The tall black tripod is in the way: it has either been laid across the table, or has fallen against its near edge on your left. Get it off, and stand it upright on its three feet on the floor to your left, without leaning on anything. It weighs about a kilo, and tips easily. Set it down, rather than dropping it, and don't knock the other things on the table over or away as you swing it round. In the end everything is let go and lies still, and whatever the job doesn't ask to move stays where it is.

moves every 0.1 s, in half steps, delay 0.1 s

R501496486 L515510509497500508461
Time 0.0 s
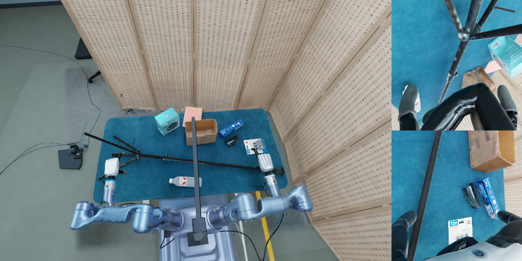C559 R589782370457574552495441580105e616722294 L387784364555569547486453587103e379719283

R504490474 L533522519493502515461
R508484452 L558534533488504519487
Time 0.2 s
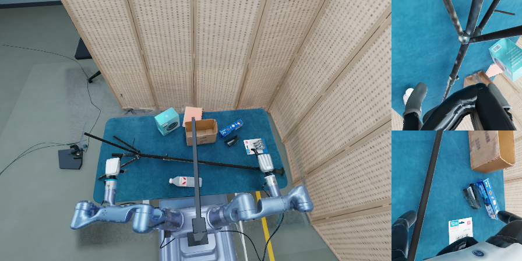C559 R589781368457574552495441580105e616722293 L390786365550574545489454588064e379719285

R509480439 L567542541486504525500
R512478429 L581546545484506529500
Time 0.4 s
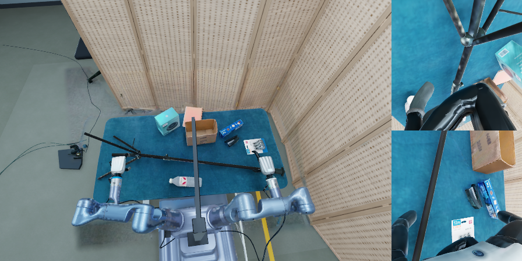C559 R589779361457574552495441580105e617720290 L396791369542582540495458591064e380721289

R512474425 L583548545483506531500
R510474423 L589546545482506529500
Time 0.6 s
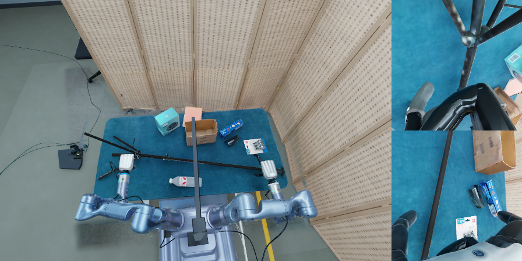C559 R590776354457574552494441580105e617717286 L404796374531589534503463593064e381724295

R510474423 L591548545481504531500
R509478433 L595544544479504532500
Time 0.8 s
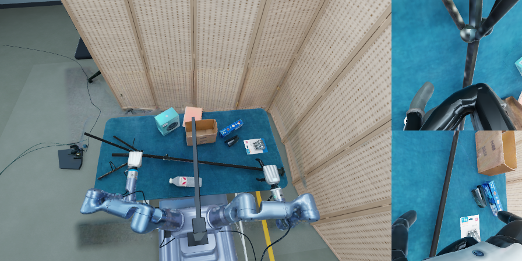C559 R591774346456574552495441580105e616715282 L412801379518594527509471595064e384729303

R511482443 L599542540477504532500
R507486460 L604532532477504534500
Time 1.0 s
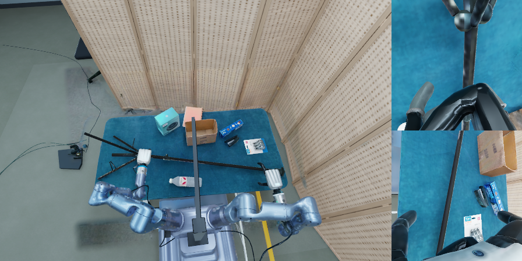C559 R592772340457574552495441580105e616714279 L421805383505598519514480597064e390733313

R504490472 L606526525475506536500
R503496486e496492478 L611518517473504536500
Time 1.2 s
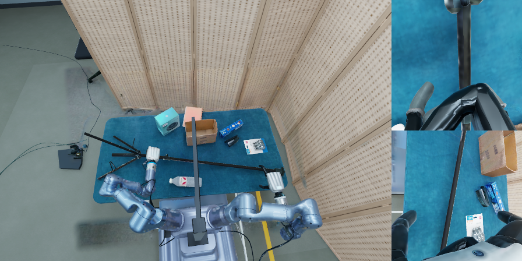C559 R592771337457574552495441580105e616713277 L432808385490599510518492598064e400736323

R502498494e496494478 L611510513471504538500
L614504505471504540500
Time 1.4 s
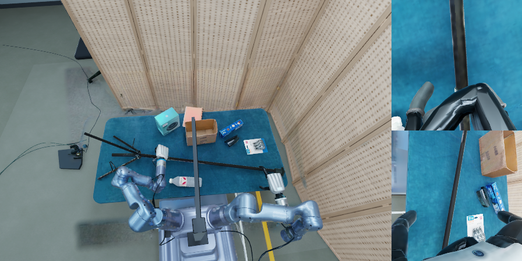C559 R593771337457574552495441580105e615712275 L442809387475597500520505598064e413738333

L614500501471502540500
L615496497469502540500
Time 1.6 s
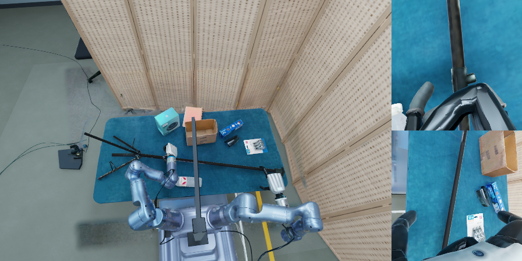C559 R593771337457574552495441580105e615712275 L453809388460591491519518596064e429737339

L613494493469504538500
L609494491471504534500
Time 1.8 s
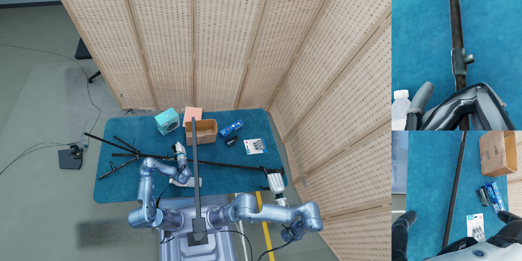C559 R593771337457574552495441580105e615712275 L464807388446582482516531594064e445736341

L605494488471502534500
Re497498486 L585496491478502526500
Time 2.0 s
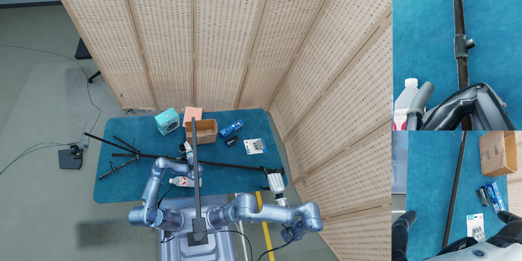C559 R593770337457574552495441580105e615712274 L473806388435571474512543590064e460736339

Re497498484 L569500490482502519500
L535500493491500509500
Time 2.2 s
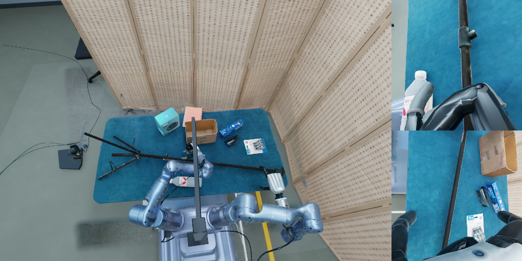C559 R593771336457574552495441580105e615712273 L480806387429564470509550586064e470736336

L516502495
hold
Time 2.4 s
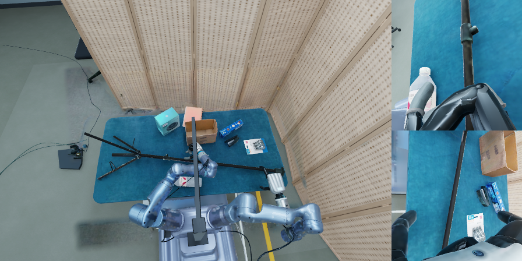C559 R593771336457574552495441580105e615712273 L482806387429564470509550586064e473736334

hold
hold
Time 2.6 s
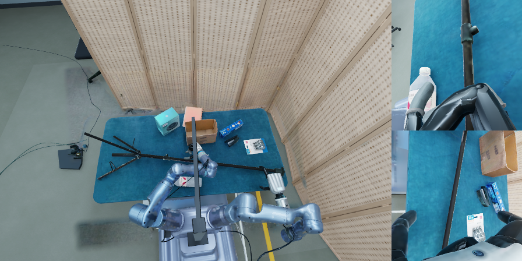C559 R593770337457574552495441580105e615712273 L482806387429564470509550586064e473736334

hold
hold
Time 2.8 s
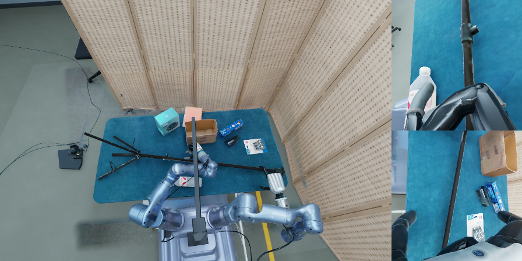C559 R593770337457574552495441580105e615712273 L482806387429564470509550586064e474737334

hold
L495524494
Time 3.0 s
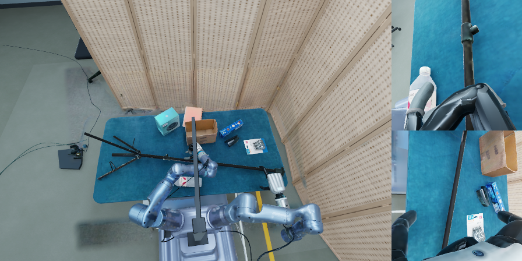C559 R593770337457574552495441580105e615712273 L482806387429564470509550586064e474737334

L489546491498500502500
L491534493
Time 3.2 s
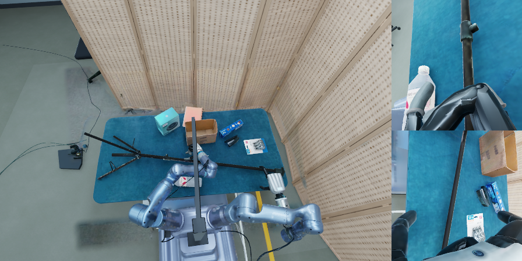C559 R593770337457574552495441580105e615712273 L481811385429564469508551586064e474739333

L492528497500502502500
L490532497
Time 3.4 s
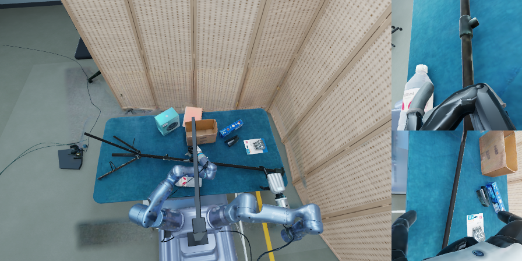C559 R593770337457574552495441580105e615712273 L481813385429563470509551586064e474741332

L489536493
L492518497e508502495
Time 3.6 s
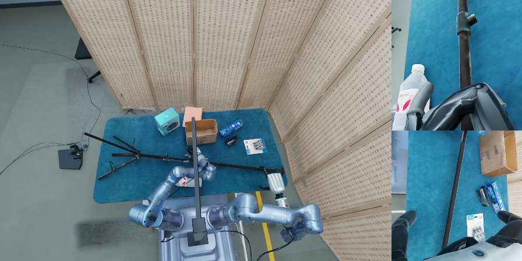C559 R593770337457574552495441580105e615712273 L480817384429563470509551585064e474742332

L494514500502500502500e513498493
L496514500
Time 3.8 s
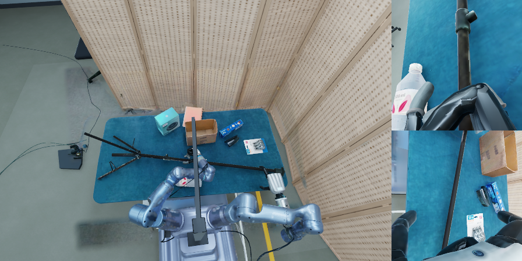C559 R593770337457574552495441580105e615712273 L479818384429563470508551586064e474743331

L496518498
L496516498
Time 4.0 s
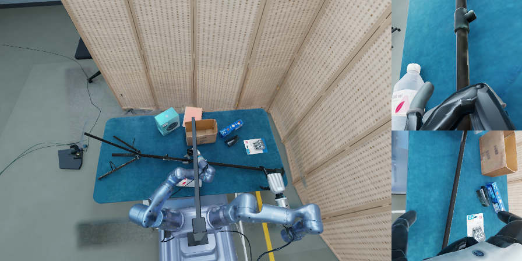C559 R593770337457574552495441580105e615712273 L479820384428563470508551586064e475744330

L494514500500500502500
L496514500
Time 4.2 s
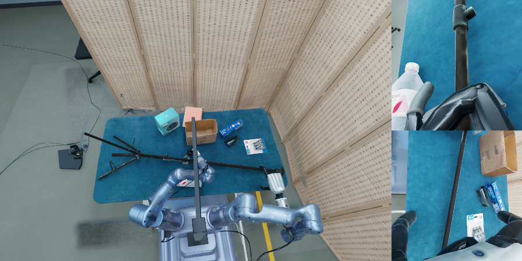C559 R593770337457574552495441580105e615712273 L478821383428562470508551586064e475745330

L496514498
L498508500
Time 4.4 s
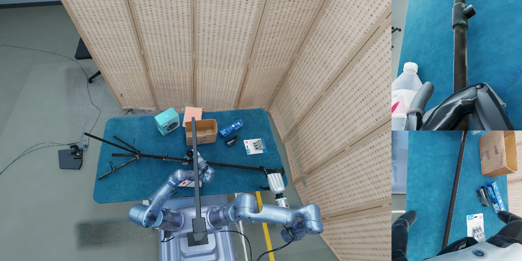C559 R593770337457574552495441580105e615712273 L478823383428562470508551586064e475746329

Le506492500
Le506490500
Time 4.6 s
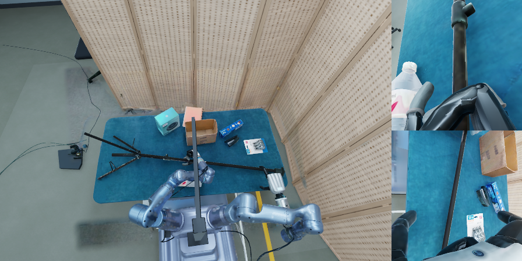C559 R593770337457574552495441580105e615712273 L478824383428562470508551586064e476745329

hold
hold
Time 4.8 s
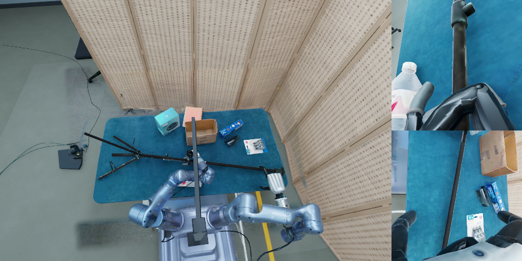C559 R593770337457574552495441580105e615712273 L478823383427562470508551585064e476745329

hold
hold
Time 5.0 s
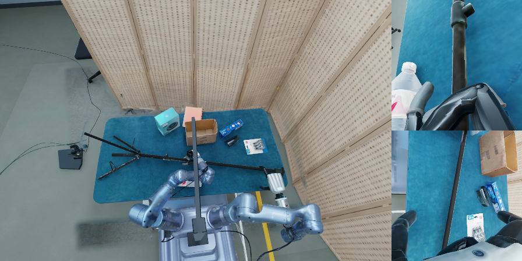C559 R593770337457574552495441580105e615712273 L478823383427562470508551586064e476745329

hold
L500504500
L500508500
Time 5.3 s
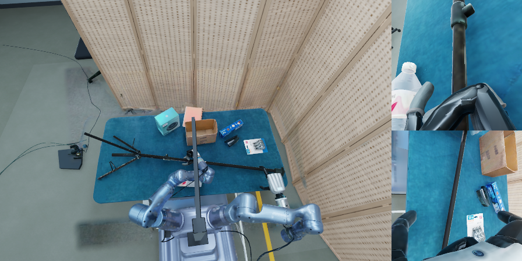C559 R593770337457574552495441580105e615712273 L478823384428562470508551586064e476745329

L502510500
L502510500
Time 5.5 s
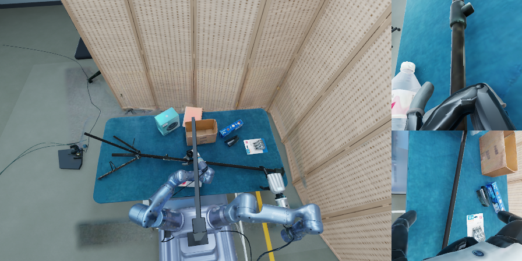C559 R593770337457574552495441580105e615712273 L478824384428562470508551586064e477746328

L502510500
L502510500
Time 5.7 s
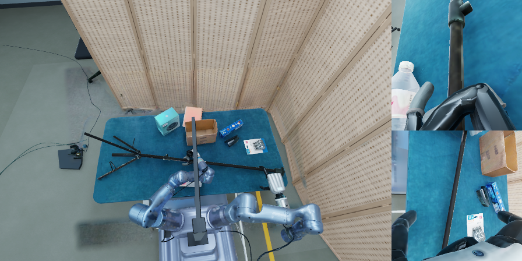C559 R593770337457574552495441580105e615712273 L478825384428562470508551586064e477746327

L502508500
L502508498
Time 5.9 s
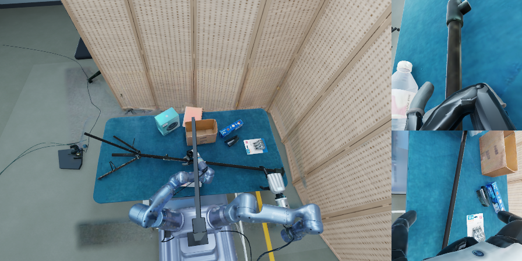C559 R593770337457574552495441580105e615712273 L478826384428562470508551586064e478747327

L502508498
L502508498
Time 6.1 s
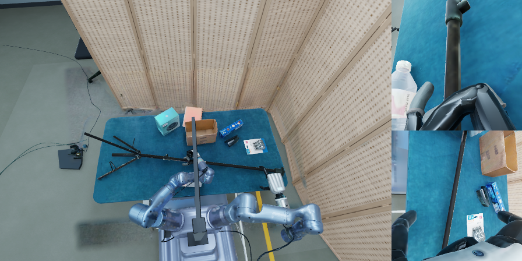C559 R593770337457574552495441580105e615712273 L478826384428562470508551586064e478747326

L502508498
L500500500
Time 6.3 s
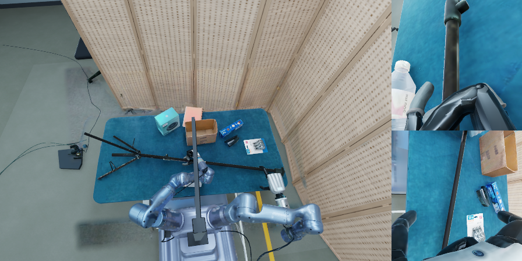C559 R593770337457574552495441580105e615712273 L478827385427562470508550586064e479746326

L500500500
hold
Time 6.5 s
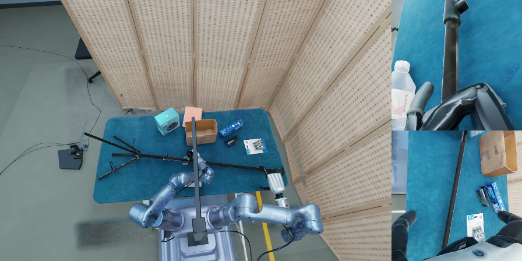C559 R593770337457574552495441580105e615712273 L478827385428562470508551586064e479746326

hold
hold
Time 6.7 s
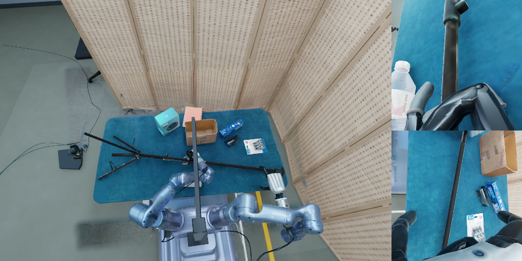C559 R593770337457574552495441580105e615712273 L478826385428562470508551586064e479746326

hold
L500500496502500500460
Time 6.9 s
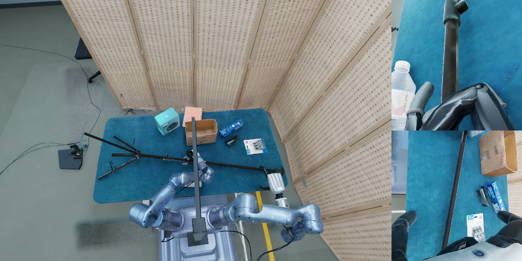C559 R593770337457574552495441580105e615712273 L478827385428562470508551586064e479746326

L501496492502500500460
L498496494500500500464
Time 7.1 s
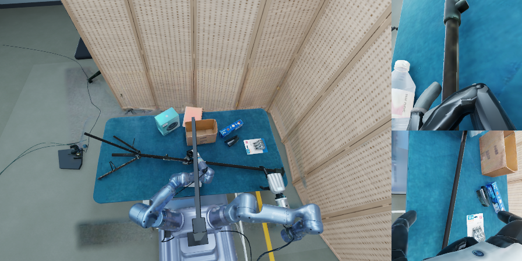C559 R593770337457574552495441580105e615712273 L478826384428562470507550586023e479746326

L500500498500502500479
L500500502500502502490
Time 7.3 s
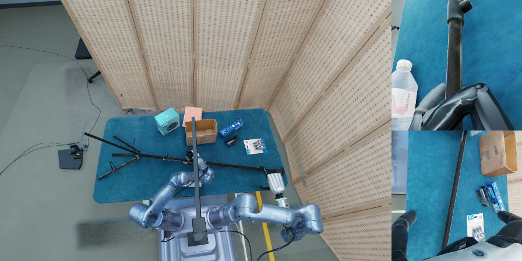C559 R593770337457574552495441580105e615712273 L478826384428563470507550586015e479745327

L500500502500502502490
L502500500500502500490
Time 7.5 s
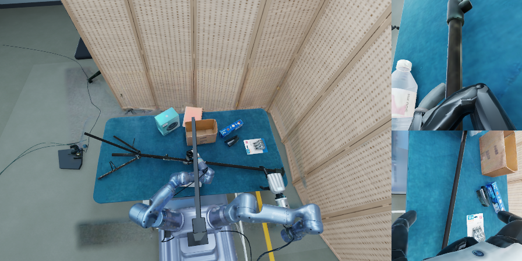C559 R593770337457574552495441580105e615712273 L478826384428563470507550586015e479745327

hold
L500494500
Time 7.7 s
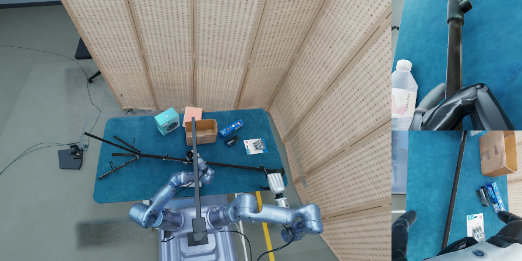C559 R593770337457574552495441580105e615712273 L478826384428563470507550586015e479745327

L500486502
L500470504
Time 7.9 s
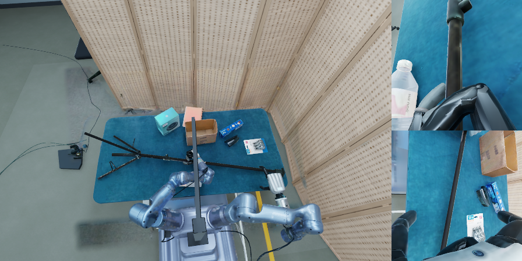C559 R593770337457574552495441580105e615712273 L478826383428562470508551585015e478744328

L499454508
L493436511506496502490
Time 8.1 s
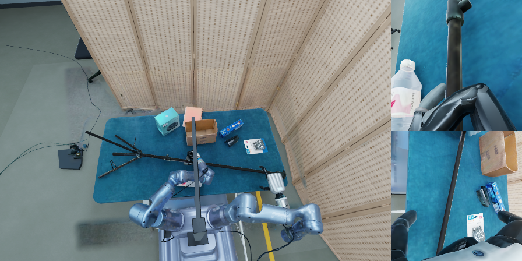C559 R593770337457574552495441580105e615712273 L479825382428562470510553584015e478742329

L491428511506496502490
L491428511506496502490
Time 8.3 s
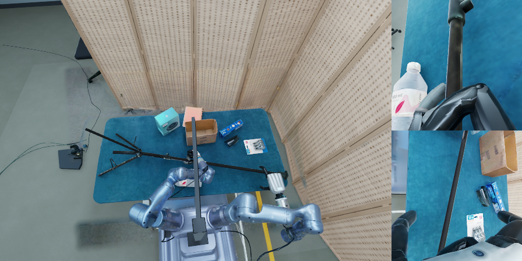C559 R593770337457574552495441580105e615712273 L479818382428562470510553584014e476737332

L491430511506496502490
L491440511506496502490
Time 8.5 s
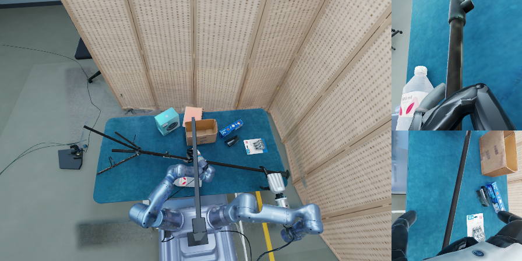C559 R593770337457574552495441580105e615712273 L479813382428562469510553584014e475732334

L491448511506496502490e500460506
L493464509506498502490e502472502
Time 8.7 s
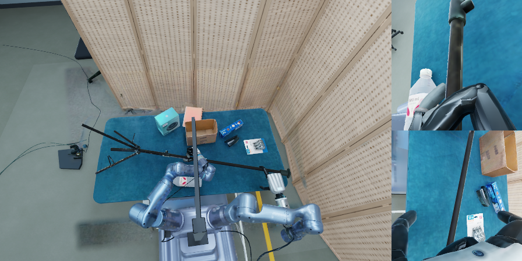C559 R593770337457574552495441580105e615712273 L479809382428562469509553585014e475729334

L493478509506498502490
L493486509
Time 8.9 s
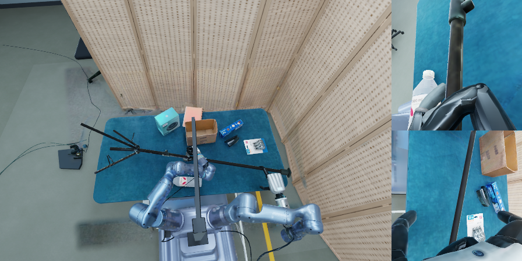C559 R593770337457574552495441580105e615712273 L479808382428562469509553585014e475728335

L493484509506498500490
L493484509506498500490
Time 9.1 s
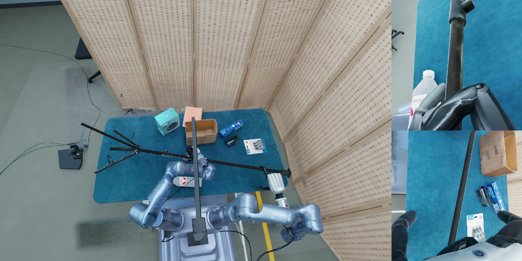C559 R593770337457574552495441580105e615712273 L479809382428562470510553585014e475728335

L493484511506498502490
L493486509
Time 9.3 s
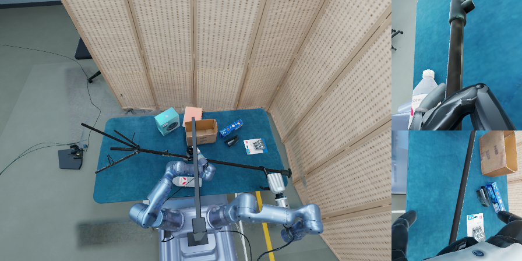C559 R593770337457574552495441580105e615712273 L478807383428562470509551585014e475727335

L496492504
hold
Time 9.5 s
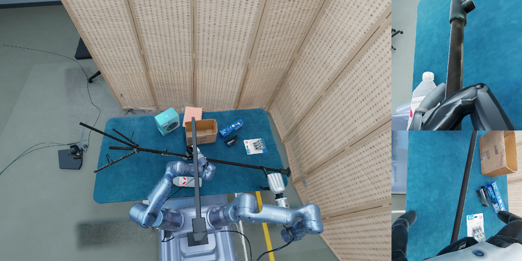C559 R593770337457574552495441580105e615712273 L478807383427562470508551586014e475727335

hold
hold
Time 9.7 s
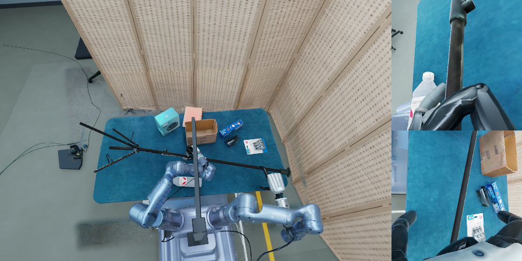C559 R593770337457574552495441580105e615712273 L478807383427562470508551586014e475727335

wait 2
L490496497500496498490
L483492493502492498490
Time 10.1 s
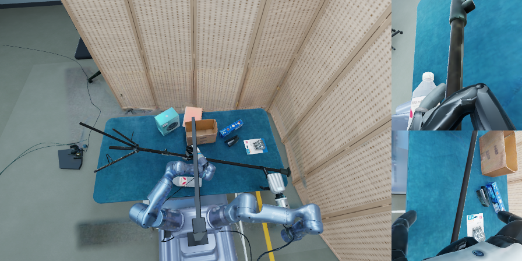C559 R593770337457574552495441580105e615712273 L477806383428563470508550586014e475727335

L465484487504484498490
L453482480504482498490
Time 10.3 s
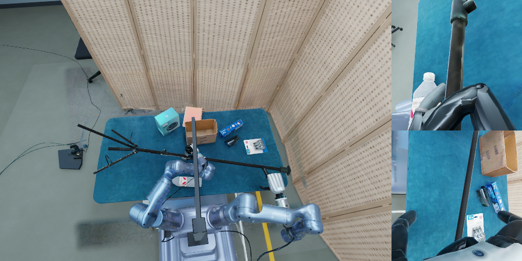C559 R593770337457574552495441580105e615712273 L475805382430564468505549587014e473725336

L442478475504476496491
L436474471504474496491
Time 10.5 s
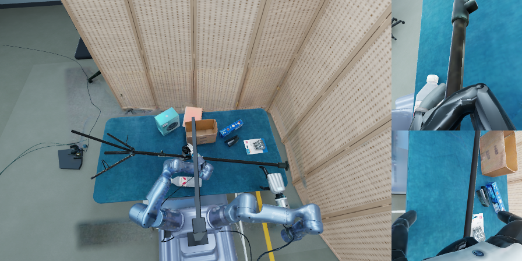C559 R593770337457574552495441580105e615712273 L469803380434566464499547588014e470723338

L450480478504480496491
L450482476504480496491
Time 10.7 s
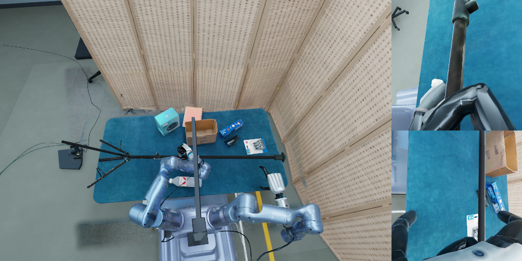C559 R593770337457574552495441580105e615712273 L463800378438568461492544589014e467721339

L444482473504478494491
L438480471504476496491
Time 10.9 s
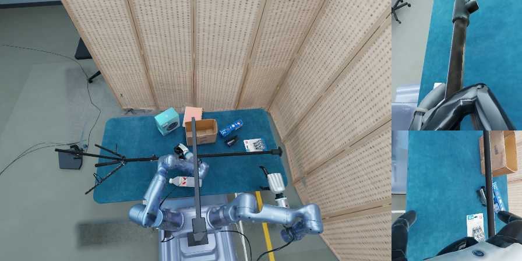C559 R593770337457574552495441580105e615712273 L459798376442570458487542590014e463719340

L436480471504474498491
L436484469504474496491
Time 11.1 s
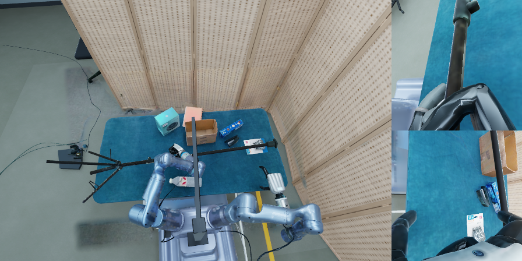C559 R593770337457574552495441580105e615712273 L454796374446572456481541589014e460717341

L440486469506476495491
L438488469506476495491
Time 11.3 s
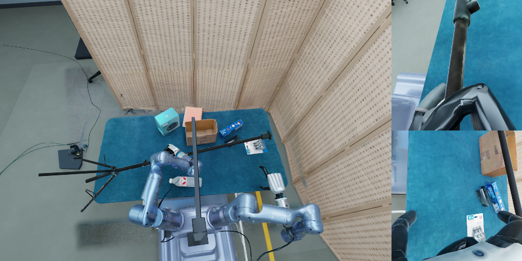C559 R593770337457574552495441580105e615712273 L446794371453575453472538588014e455715342

L436490469506476495491e443496507
L440492469504476496491e445500506
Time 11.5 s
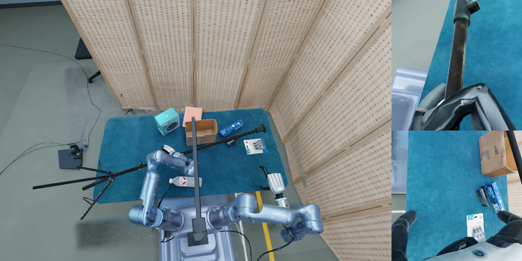C559 R593770337457574552495441580105e615712273 L440793369458578453466535587014e449714343

L438494469506476496491
L434496467508476495491
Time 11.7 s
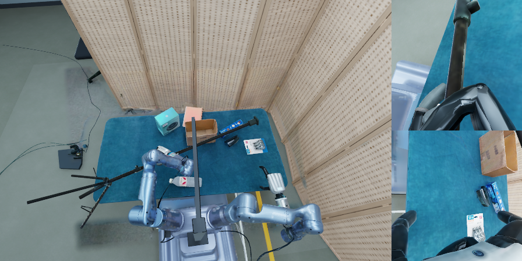C559 R593770337457574552495441580105e615712273 L434792366463580452460533585014e444714343

L440498469506478495491
L438498467504478496491
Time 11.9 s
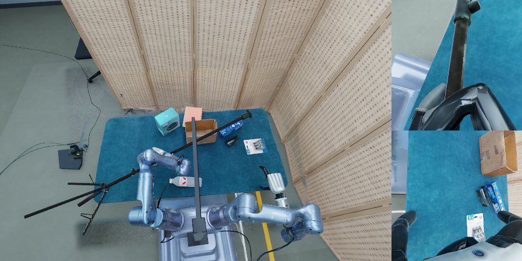C559 R593770337457574552495441580105e615712273 L428791364469582452454531583014e439713343

L435500465506476495491
L438500467506476495491
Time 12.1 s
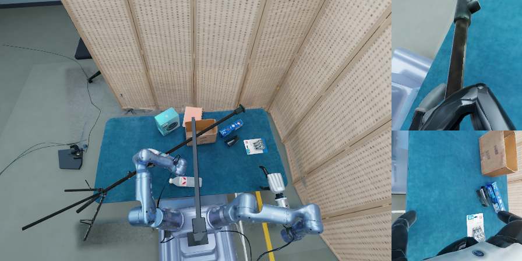C559 R593770337457574552495441580105e615712273 L422791362475585453448529580014e433712342

L436500467506476496491
L435504463508476497491
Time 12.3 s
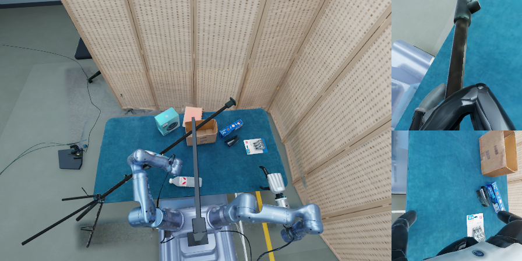C559 R593770337457574552495441580105e615712273 L416791360480587455442527577014e428711341

L441504463506476496491
L441506463506478496491
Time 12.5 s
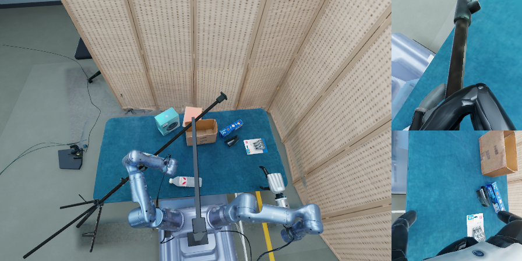C559 R593770337457574552495441580105e615712273 L409791357485589457436525573014e423710339

L437508463508476495491
L441510463506476495491e456486476
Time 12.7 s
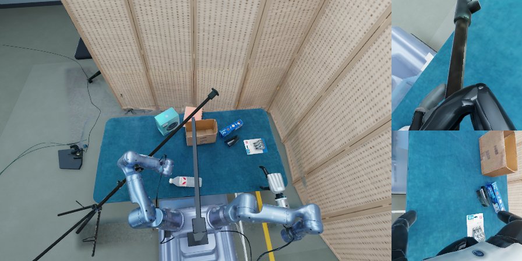C559 R593770337457574552495441580105e615712273 L403792354490591460431523569014e418709337

L443510461506476495491e458486475
L441514459508476495491
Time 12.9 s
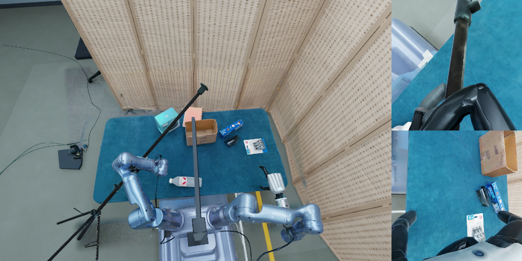C559 R593770337457574552495441580105e615712273 L397792351494593463426521564014e413708335

L445514461508478495491
L445514459508478495491
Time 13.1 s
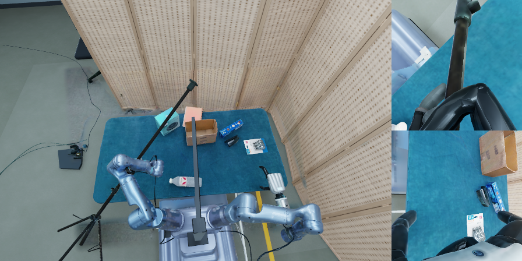C559 R593770337457574552495441580105e615712273 L391793348498594466421520559014e408707332

L443516459510476495491
L447516460508478495491
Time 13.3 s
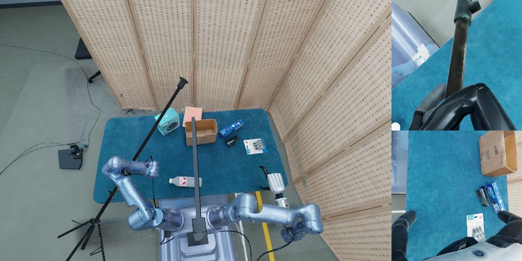C559 R593770337457574552495441580105e615712273 L385795345502596472417518553014e404707328

L448518454508478495491
L446520453510476495491
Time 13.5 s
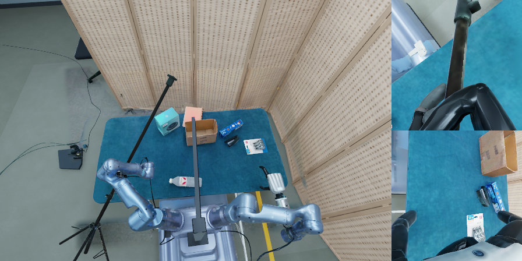C559 R593770337457574552495441580105e615712273 L379796341505597476414517548014e400706325

L449520456510478495491
L452522454510478495491
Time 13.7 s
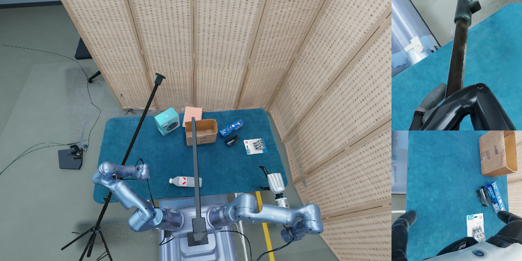C559 R593770337457574552495441580105e615712273 L373798338508598481411516542014e396706321

L450524452512478495491
L454524452511478493491
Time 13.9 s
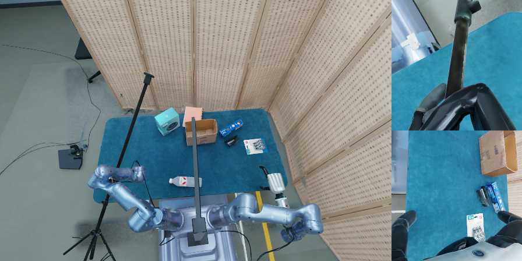C559 R593770337457574552495441580105e615712273 L368800334511599487408515536014e393706317

L456526446512480495491
L456528444514478497491
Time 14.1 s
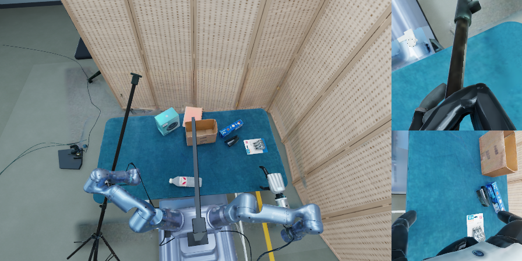C559 R593770337457574552495441580105e615712273 L363802329513599493406514530014e390706312

L460530447512480495491
L464532445516480495491
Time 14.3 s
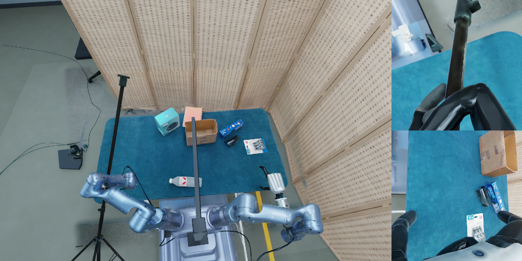C559 R593770337457574552495441580105e615712273 L359804324514599499404514525014e388707308

L464536443518480497491
L470536445516484497491
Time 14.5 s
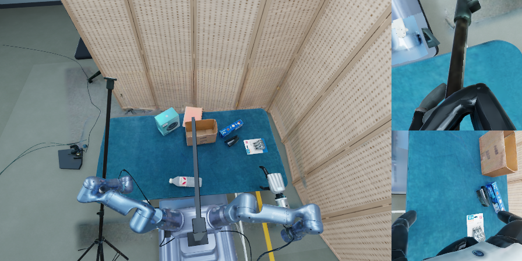C559 R593770337457574552495441580105e615712273 L355807320514599508403513519014e385708304

L477540442516484497491
L479544438520484498491
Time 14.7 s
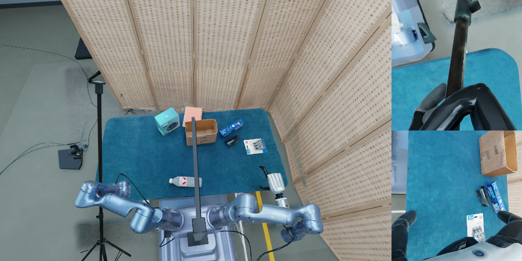C559 R593770337457574552495441580105e615712273 L351811315513598515402511515014e383710299

L485544443518486497491
L487544443518486497491
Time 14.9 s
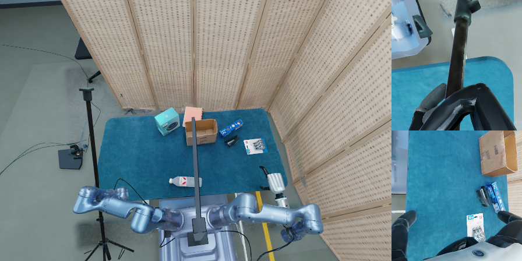C559 R593770337457574552495441580105e615712273 L350815309513596523401511512014e381714295

L487548441520486500491
L489548443520486500491
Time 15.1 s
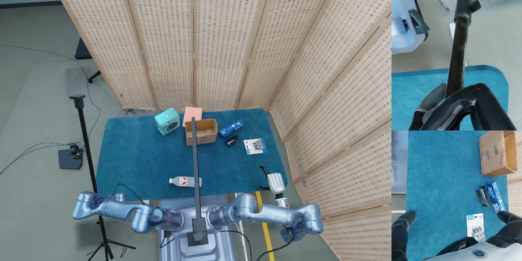C559 R593770337457574552495441580105e615712273 L348819305512594532401509508014e380718290

L493548441518486499491
L491550439520486500491
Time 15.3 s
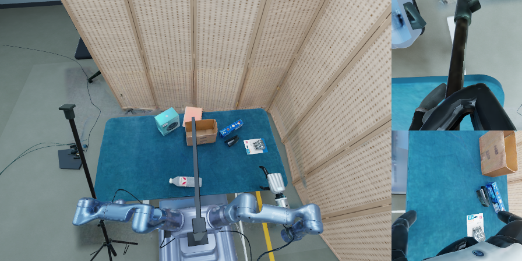C559 R593770337457574552495441580105e615712273 L346824300510592539400509505014e379723284

L493550441520486500491
L497552442520488500491
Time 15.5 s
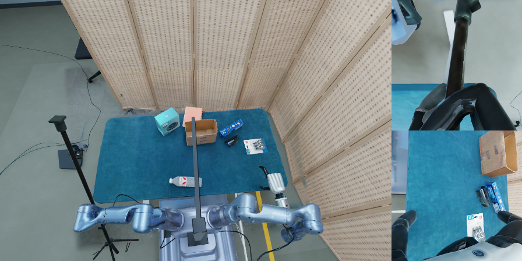C559 R593770337457574552495441580105e615712273 L345828294508588547400508502014e380728279

L497554440522488502491
L497552440522486502491
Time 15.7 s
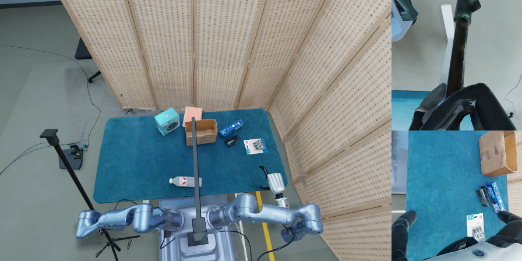C559 R593770337457574552495441580105e615712273 L344833289505584554400507499014e381733273

L497554440520486502491
L499552442520486500491
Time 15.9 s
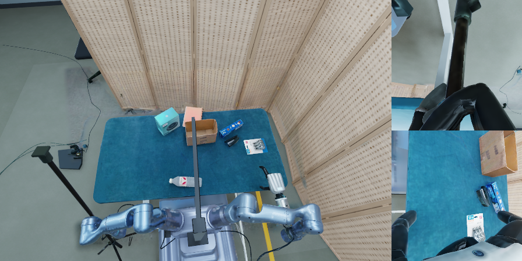C559 R593770337457574552495441580105e615712273 L344838284502579561400506496014e383739267

L500544448516488499491
L500538456514490501491
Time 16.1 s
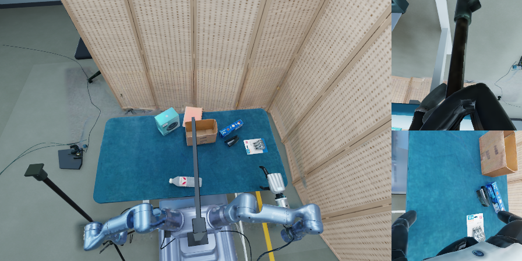C559 R593770337457574552495441580105e615712273 L344843280500575566400506493014e386744263

L499532464512492501491
L499526468510492501491
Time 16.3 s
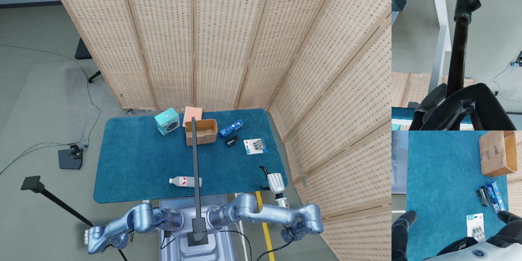C559 R593770337457574552495441580105e615712273 L344845277499573568400506492013e387746261

L498522472508492501491
L498514478506492500491
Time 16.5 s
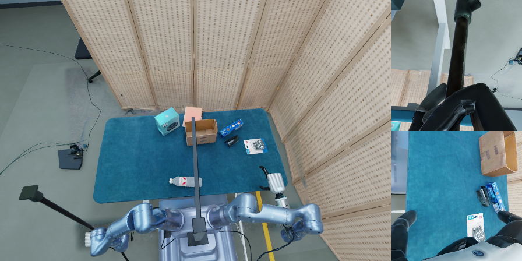C559 R593770337457574552495441580105e615712273 L343848275497570571401506491013e390750259

L498510480504492500491
L497510482506492500491
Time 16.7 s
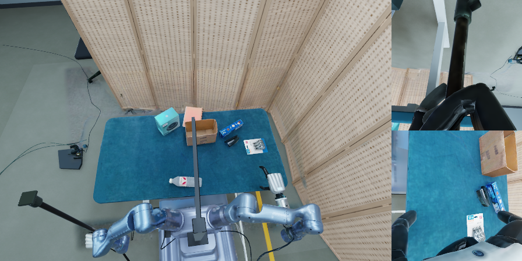C559 R593770337457574552495441580105e615712273 L343849274497569572401506490013e391751258

L498512480506492500491
L498512480506492498492
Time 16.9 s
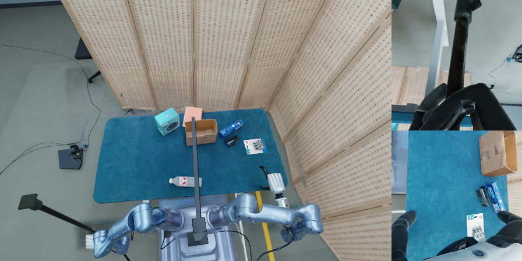C559 R593770337457574552495441580105e615712273 L343850273496568573401505489013e392752258

L498512478506492498492
L497508482504494500492
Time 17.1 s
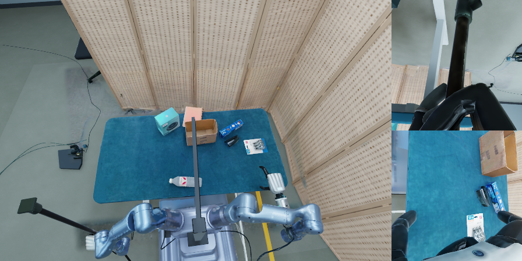C559 R593770337457574552495441580105e615712273 L343851272496567575401506489013e393753257

L497504486502494500492
L497500490502494500492
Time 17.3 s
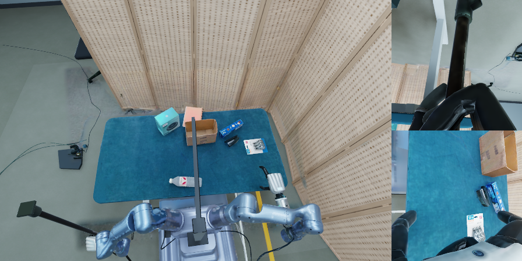C559 R593770337457574552495441580105e615712273 L344852271496566575401506489013e393754257

L495500490502494500492
L495500490502494500492
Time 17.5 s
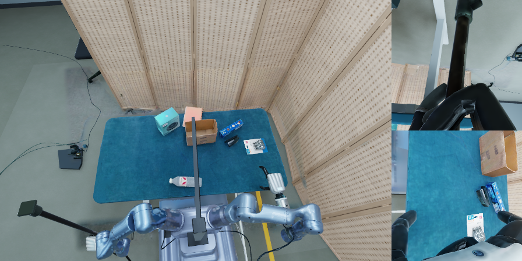C559 R593770337457574552495441580105e615712273 L343852271496566575401506489013e393754257

L497500490500494500492
L499500492
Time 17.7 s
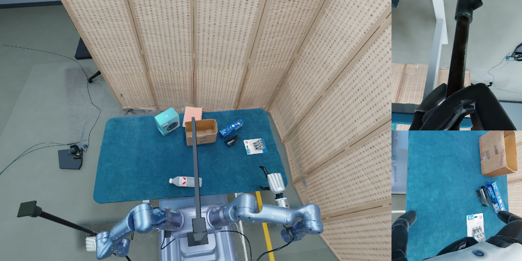C559 R593770337457574552495441580105e615712273 L343852270495566575401506487013e393754257

L498500496
hold
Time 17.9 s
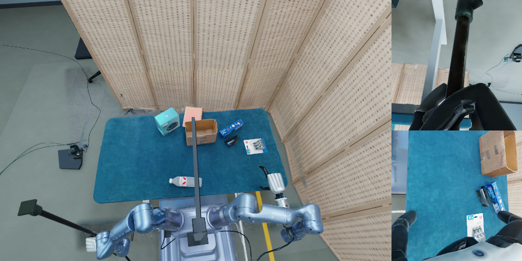C559 R593770337457574552495441580105e615712273 L343852270494566575401506487013e393754257

hold
hold
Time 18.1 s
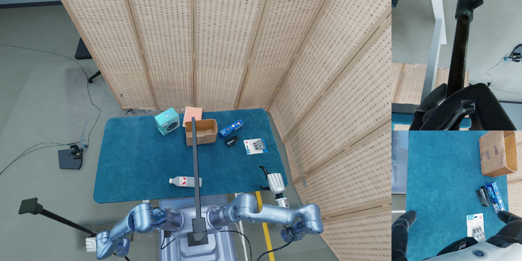C559 R593770337457574552495441580105e615712273 L343852270494566575401506487012e393754257

hold
L500504498502500500492
L502508496504500498492
L506514496506500496492
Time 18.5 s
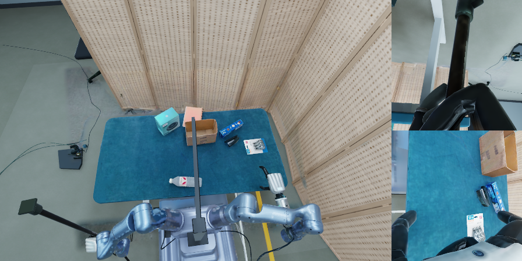C559 R593770337457574552495441580105e615712273 L343852270493565576401506486012e394755256

L508516497506500496493
L508514495
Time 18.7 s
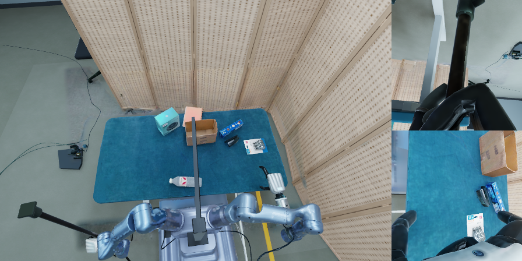C559 R593770337457574552495441580105e615712273 L343853270494563577401508486012e395756256

L506514495502502496493
L504514494504502496493
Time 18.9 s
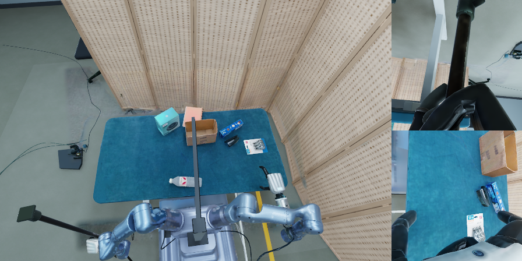C559 R593770337457574552495441580105e615712273 L343854269494562578401509486012e396757256

L506512496
L508516499
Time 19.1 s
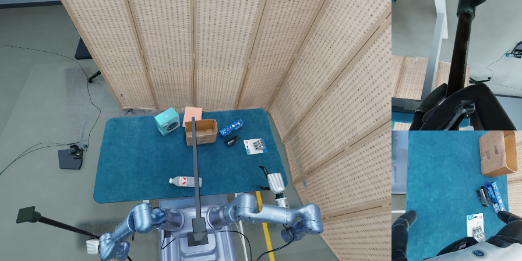C559 R593770337457574552495441580105e615712273 L344856268495561579401510487011e397758255

L504516498502500498493
L502510500
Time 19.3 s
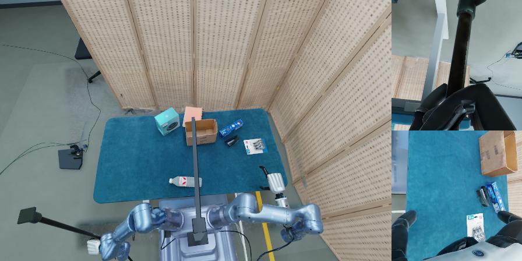C559 R593770337457574552495441580105e615712273 L344857268495560580401510486011e398759255

L504512500
L504514500
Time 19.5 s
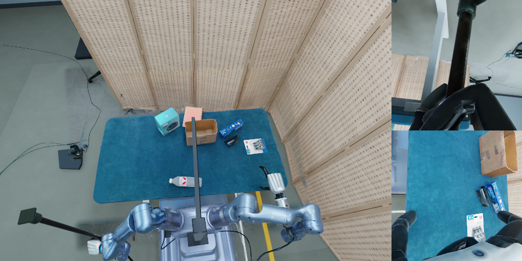C559 R593770337457574552495441580105e615712273 L344858268495560580401510486011e399760255

L504516502
L504518502
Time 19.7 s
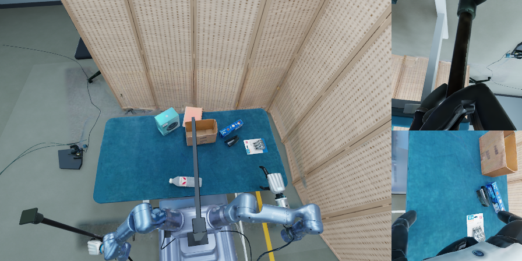C559 R593770337457574552495441580105e615712273 L344859268495560580401510486011e400761256

L502518502
L504518502
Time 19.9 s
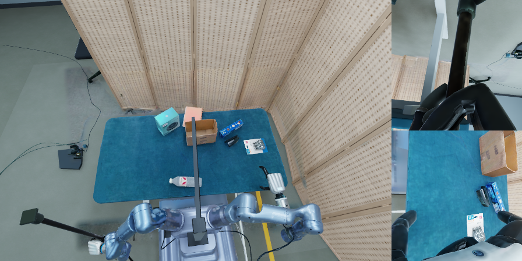C559 R593770337457574552495441580105e615712273 L343860268494560580401509486011e401763256

L510518503
L514522503
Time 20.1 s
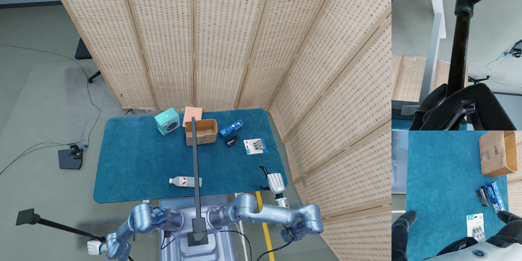C559 R593770337457574552495441580105e615712273 L342860268493560580401508486011e402764257

L516528505498502494494
L520526506498502494494
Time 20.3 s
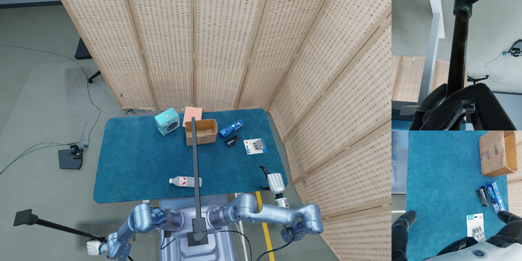C559 R593770337457574552495441580105e615712273 L341860267492559580401507486011e403765257

L526530506499504492494
L526536506499504490494
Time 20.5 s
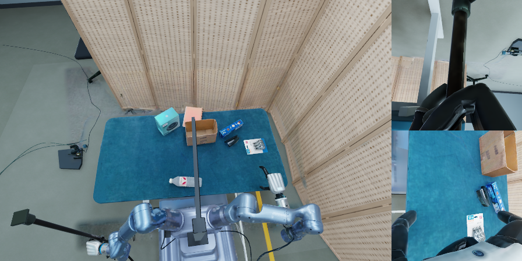C559 R593770337457574552495441580105e615712273 L340860267492559580401506486011e404766257

L529540508497502490494
L533544511497502488494
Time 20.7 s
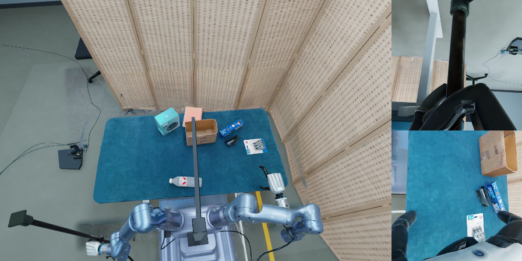C559 R593770337457574552495441580105e615712273 L339861267491559580401504485011e405768258

L500500500500500500494
L500500500
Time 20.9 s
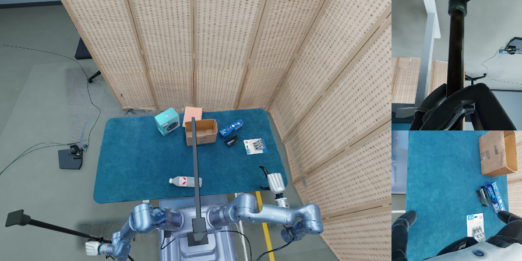C559 R593770337457574552495441580105e615712273 L339861267490559580401504485011e406768258

L504506502
L504506500
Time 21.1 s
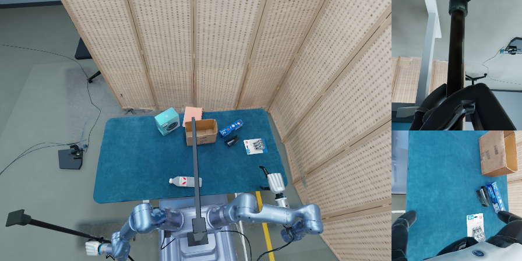C559 R593770337457574552495441580105e615712273 L339861267491559580401504485011e405768258

L504506502
L504506502
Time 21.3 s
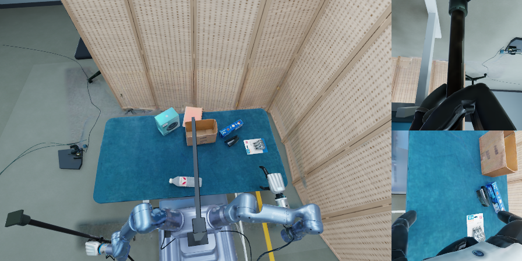C559 R593770337457574552495441580105e615712273 L338861267490559580401504485011e405768258

L506506502500500500540
L506504502500500500540
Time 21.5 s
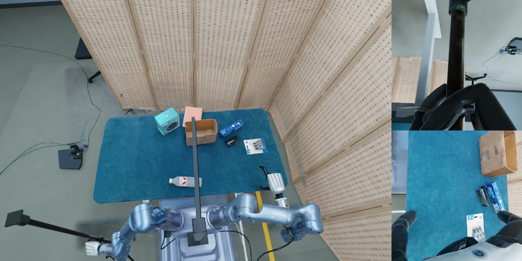C559 R593770337457574552495441580105e615712273 L338861267490559580401504485017e406768258

L506506502500500498540
L510510503500500496528
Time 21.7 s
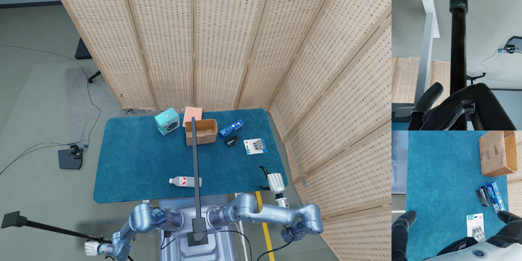C559 R593770337457574552495441580105e615712273 L338860267489559580401503485046e406768258

L510510503500500496516
L506504500500500498507
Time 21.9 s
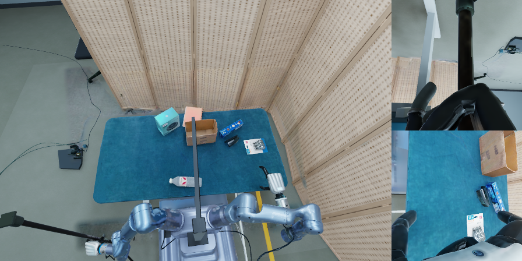C559 R593770337457574552495441580105e615712273 L338861267490559580401504485059e406768258

L504504500
hold
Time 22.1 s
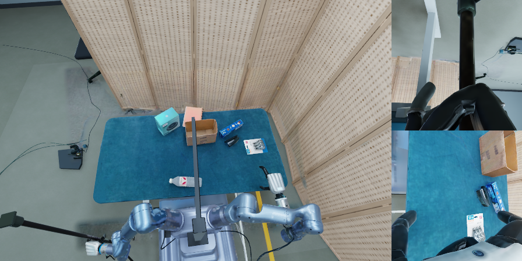C559 R593770337457574552495441580105e615712273 L339861267490559580401504485060e406768258

hold
L502498494
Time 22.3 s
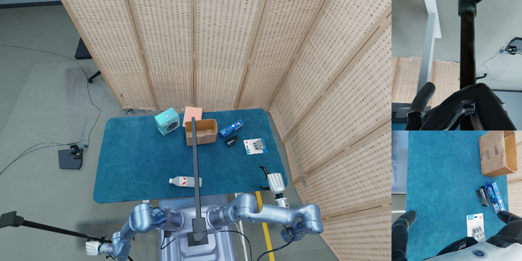C559 R593770337457574552495441580105e615712273 L339861267490559580401504485060e406768258

L503496490
L503492482
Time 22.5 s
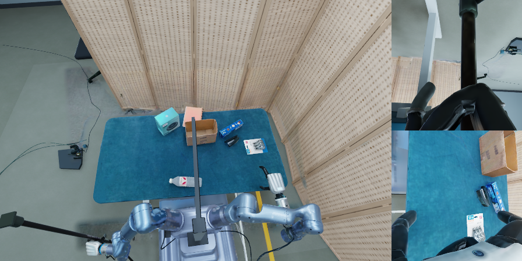C559 R593770337457574552495441580105e615712273 L340861266491559580401505485060e406768258

L502490478
L502488474
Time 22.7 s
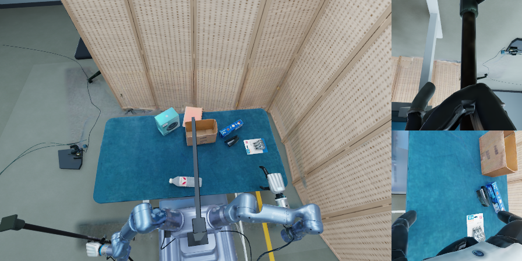C559 R593770337457574552495441580105e615712273 L340861265491559580401505485060e406768257

L504488472
L504484470
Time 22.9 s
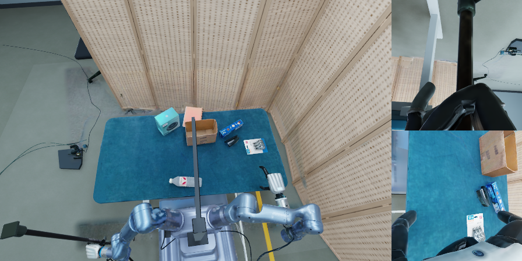C559 R593770337457574552495441580105e615712273 L341860262491559580401505485060e406767255

L504484470
L503480466
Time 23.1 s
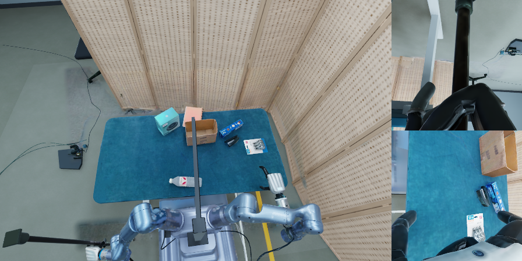C559 R593770337457574552495441580105e615712273 L342859259491559580401505485060e406766253

L503480462
L504474452
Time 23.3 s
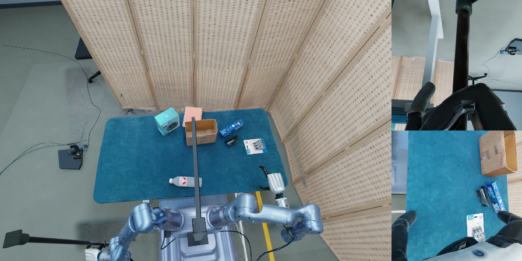C559 R593770337457574552495441580105e615712273 L342857256491559580401505485060e406764251

L506470446
L501478462
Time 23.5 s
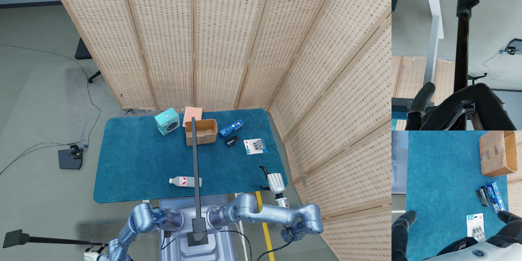C559 R593770337457574552495441580105e615712273 L343855252491559581401505485060e406763249

L503478462
L508470452
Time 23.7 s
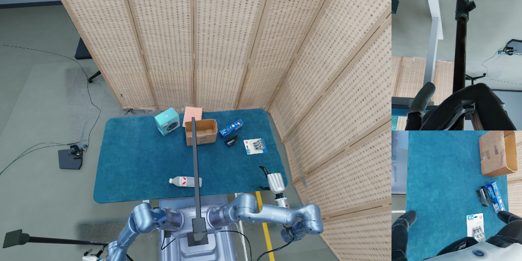C559 R593770337457574552495441580105e615712273 L344853248491558581401505486060e406761246

L505466442
L504468452
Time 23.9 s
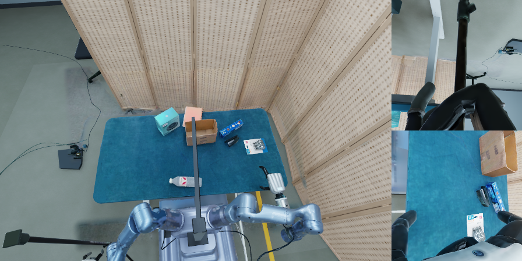C559 R593770337457574552495441580105e615712273 L345849242491559580401505485060e406759244

L502482474
L499492488
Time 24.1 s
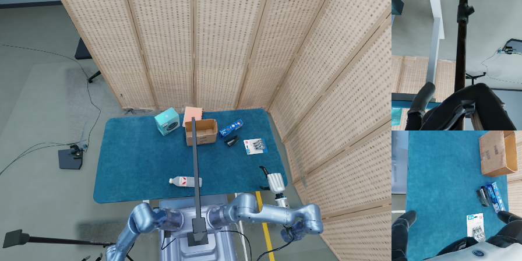C559 R593770337457574552495441580105e615712273 L345847239491559580401505485060e406758243

L498496500
L496496498
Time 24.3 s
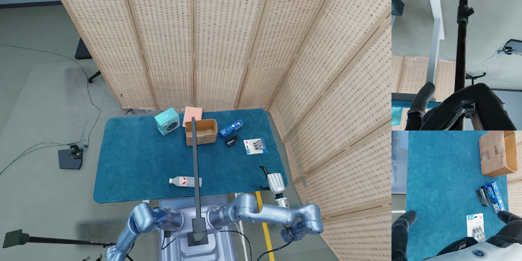C559 R593770337457574552495441580105e615712273 L345847239491559580401505485060e406758242

L496496498
L498498498
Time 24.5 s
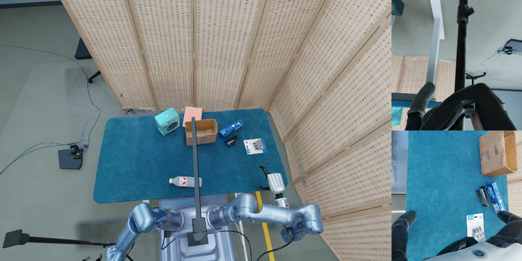C559 R593770337457574552495441580105e615712273 L345847239491559580401505485060e406757242

hold
hold
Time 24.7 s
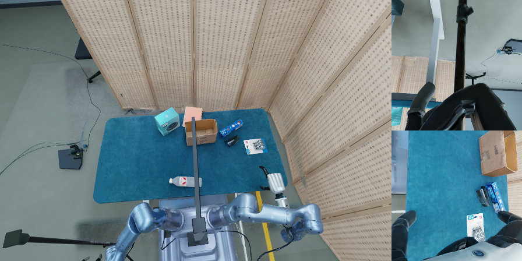C559 R593770337457574552495441580105e615712273 L345847239491559580401505485060e406757242

hold
hold
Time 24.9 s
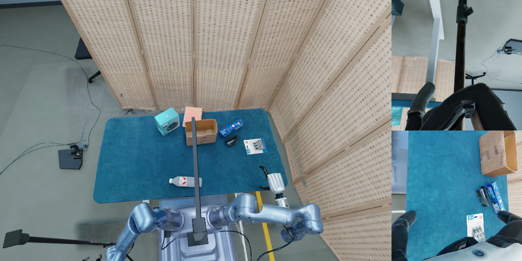C559 R593770337457574552495441580105e615712273 L345847239491559580401504485060e406757242

hold
hold
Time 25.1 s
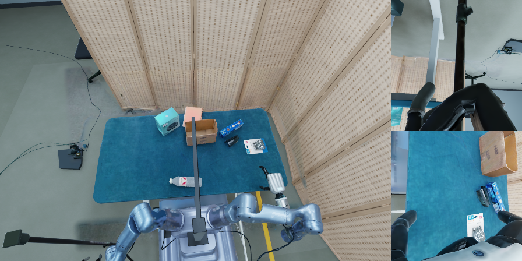C559 R593770337457574552495441580105e615712273 L345847239491559580401504485060e406757242

hold
hold
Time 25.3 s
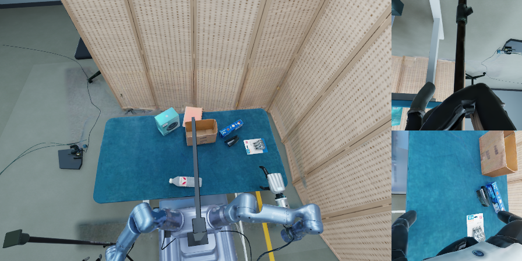C559 R593770337457574552495441580105e615712273 L345847239491559580401504485060e406757242

hold
hold
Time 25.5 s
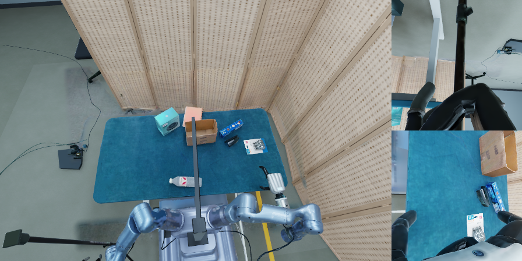C559 R593770337457574552495441580105e615712273 L345847239491559580401504485060e406757242

hold
hold
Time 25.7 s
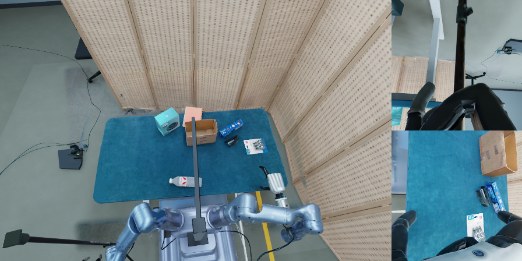C559 R593770337457574552495441580105e615712273 L345847239491559580401504485060e406757242

done
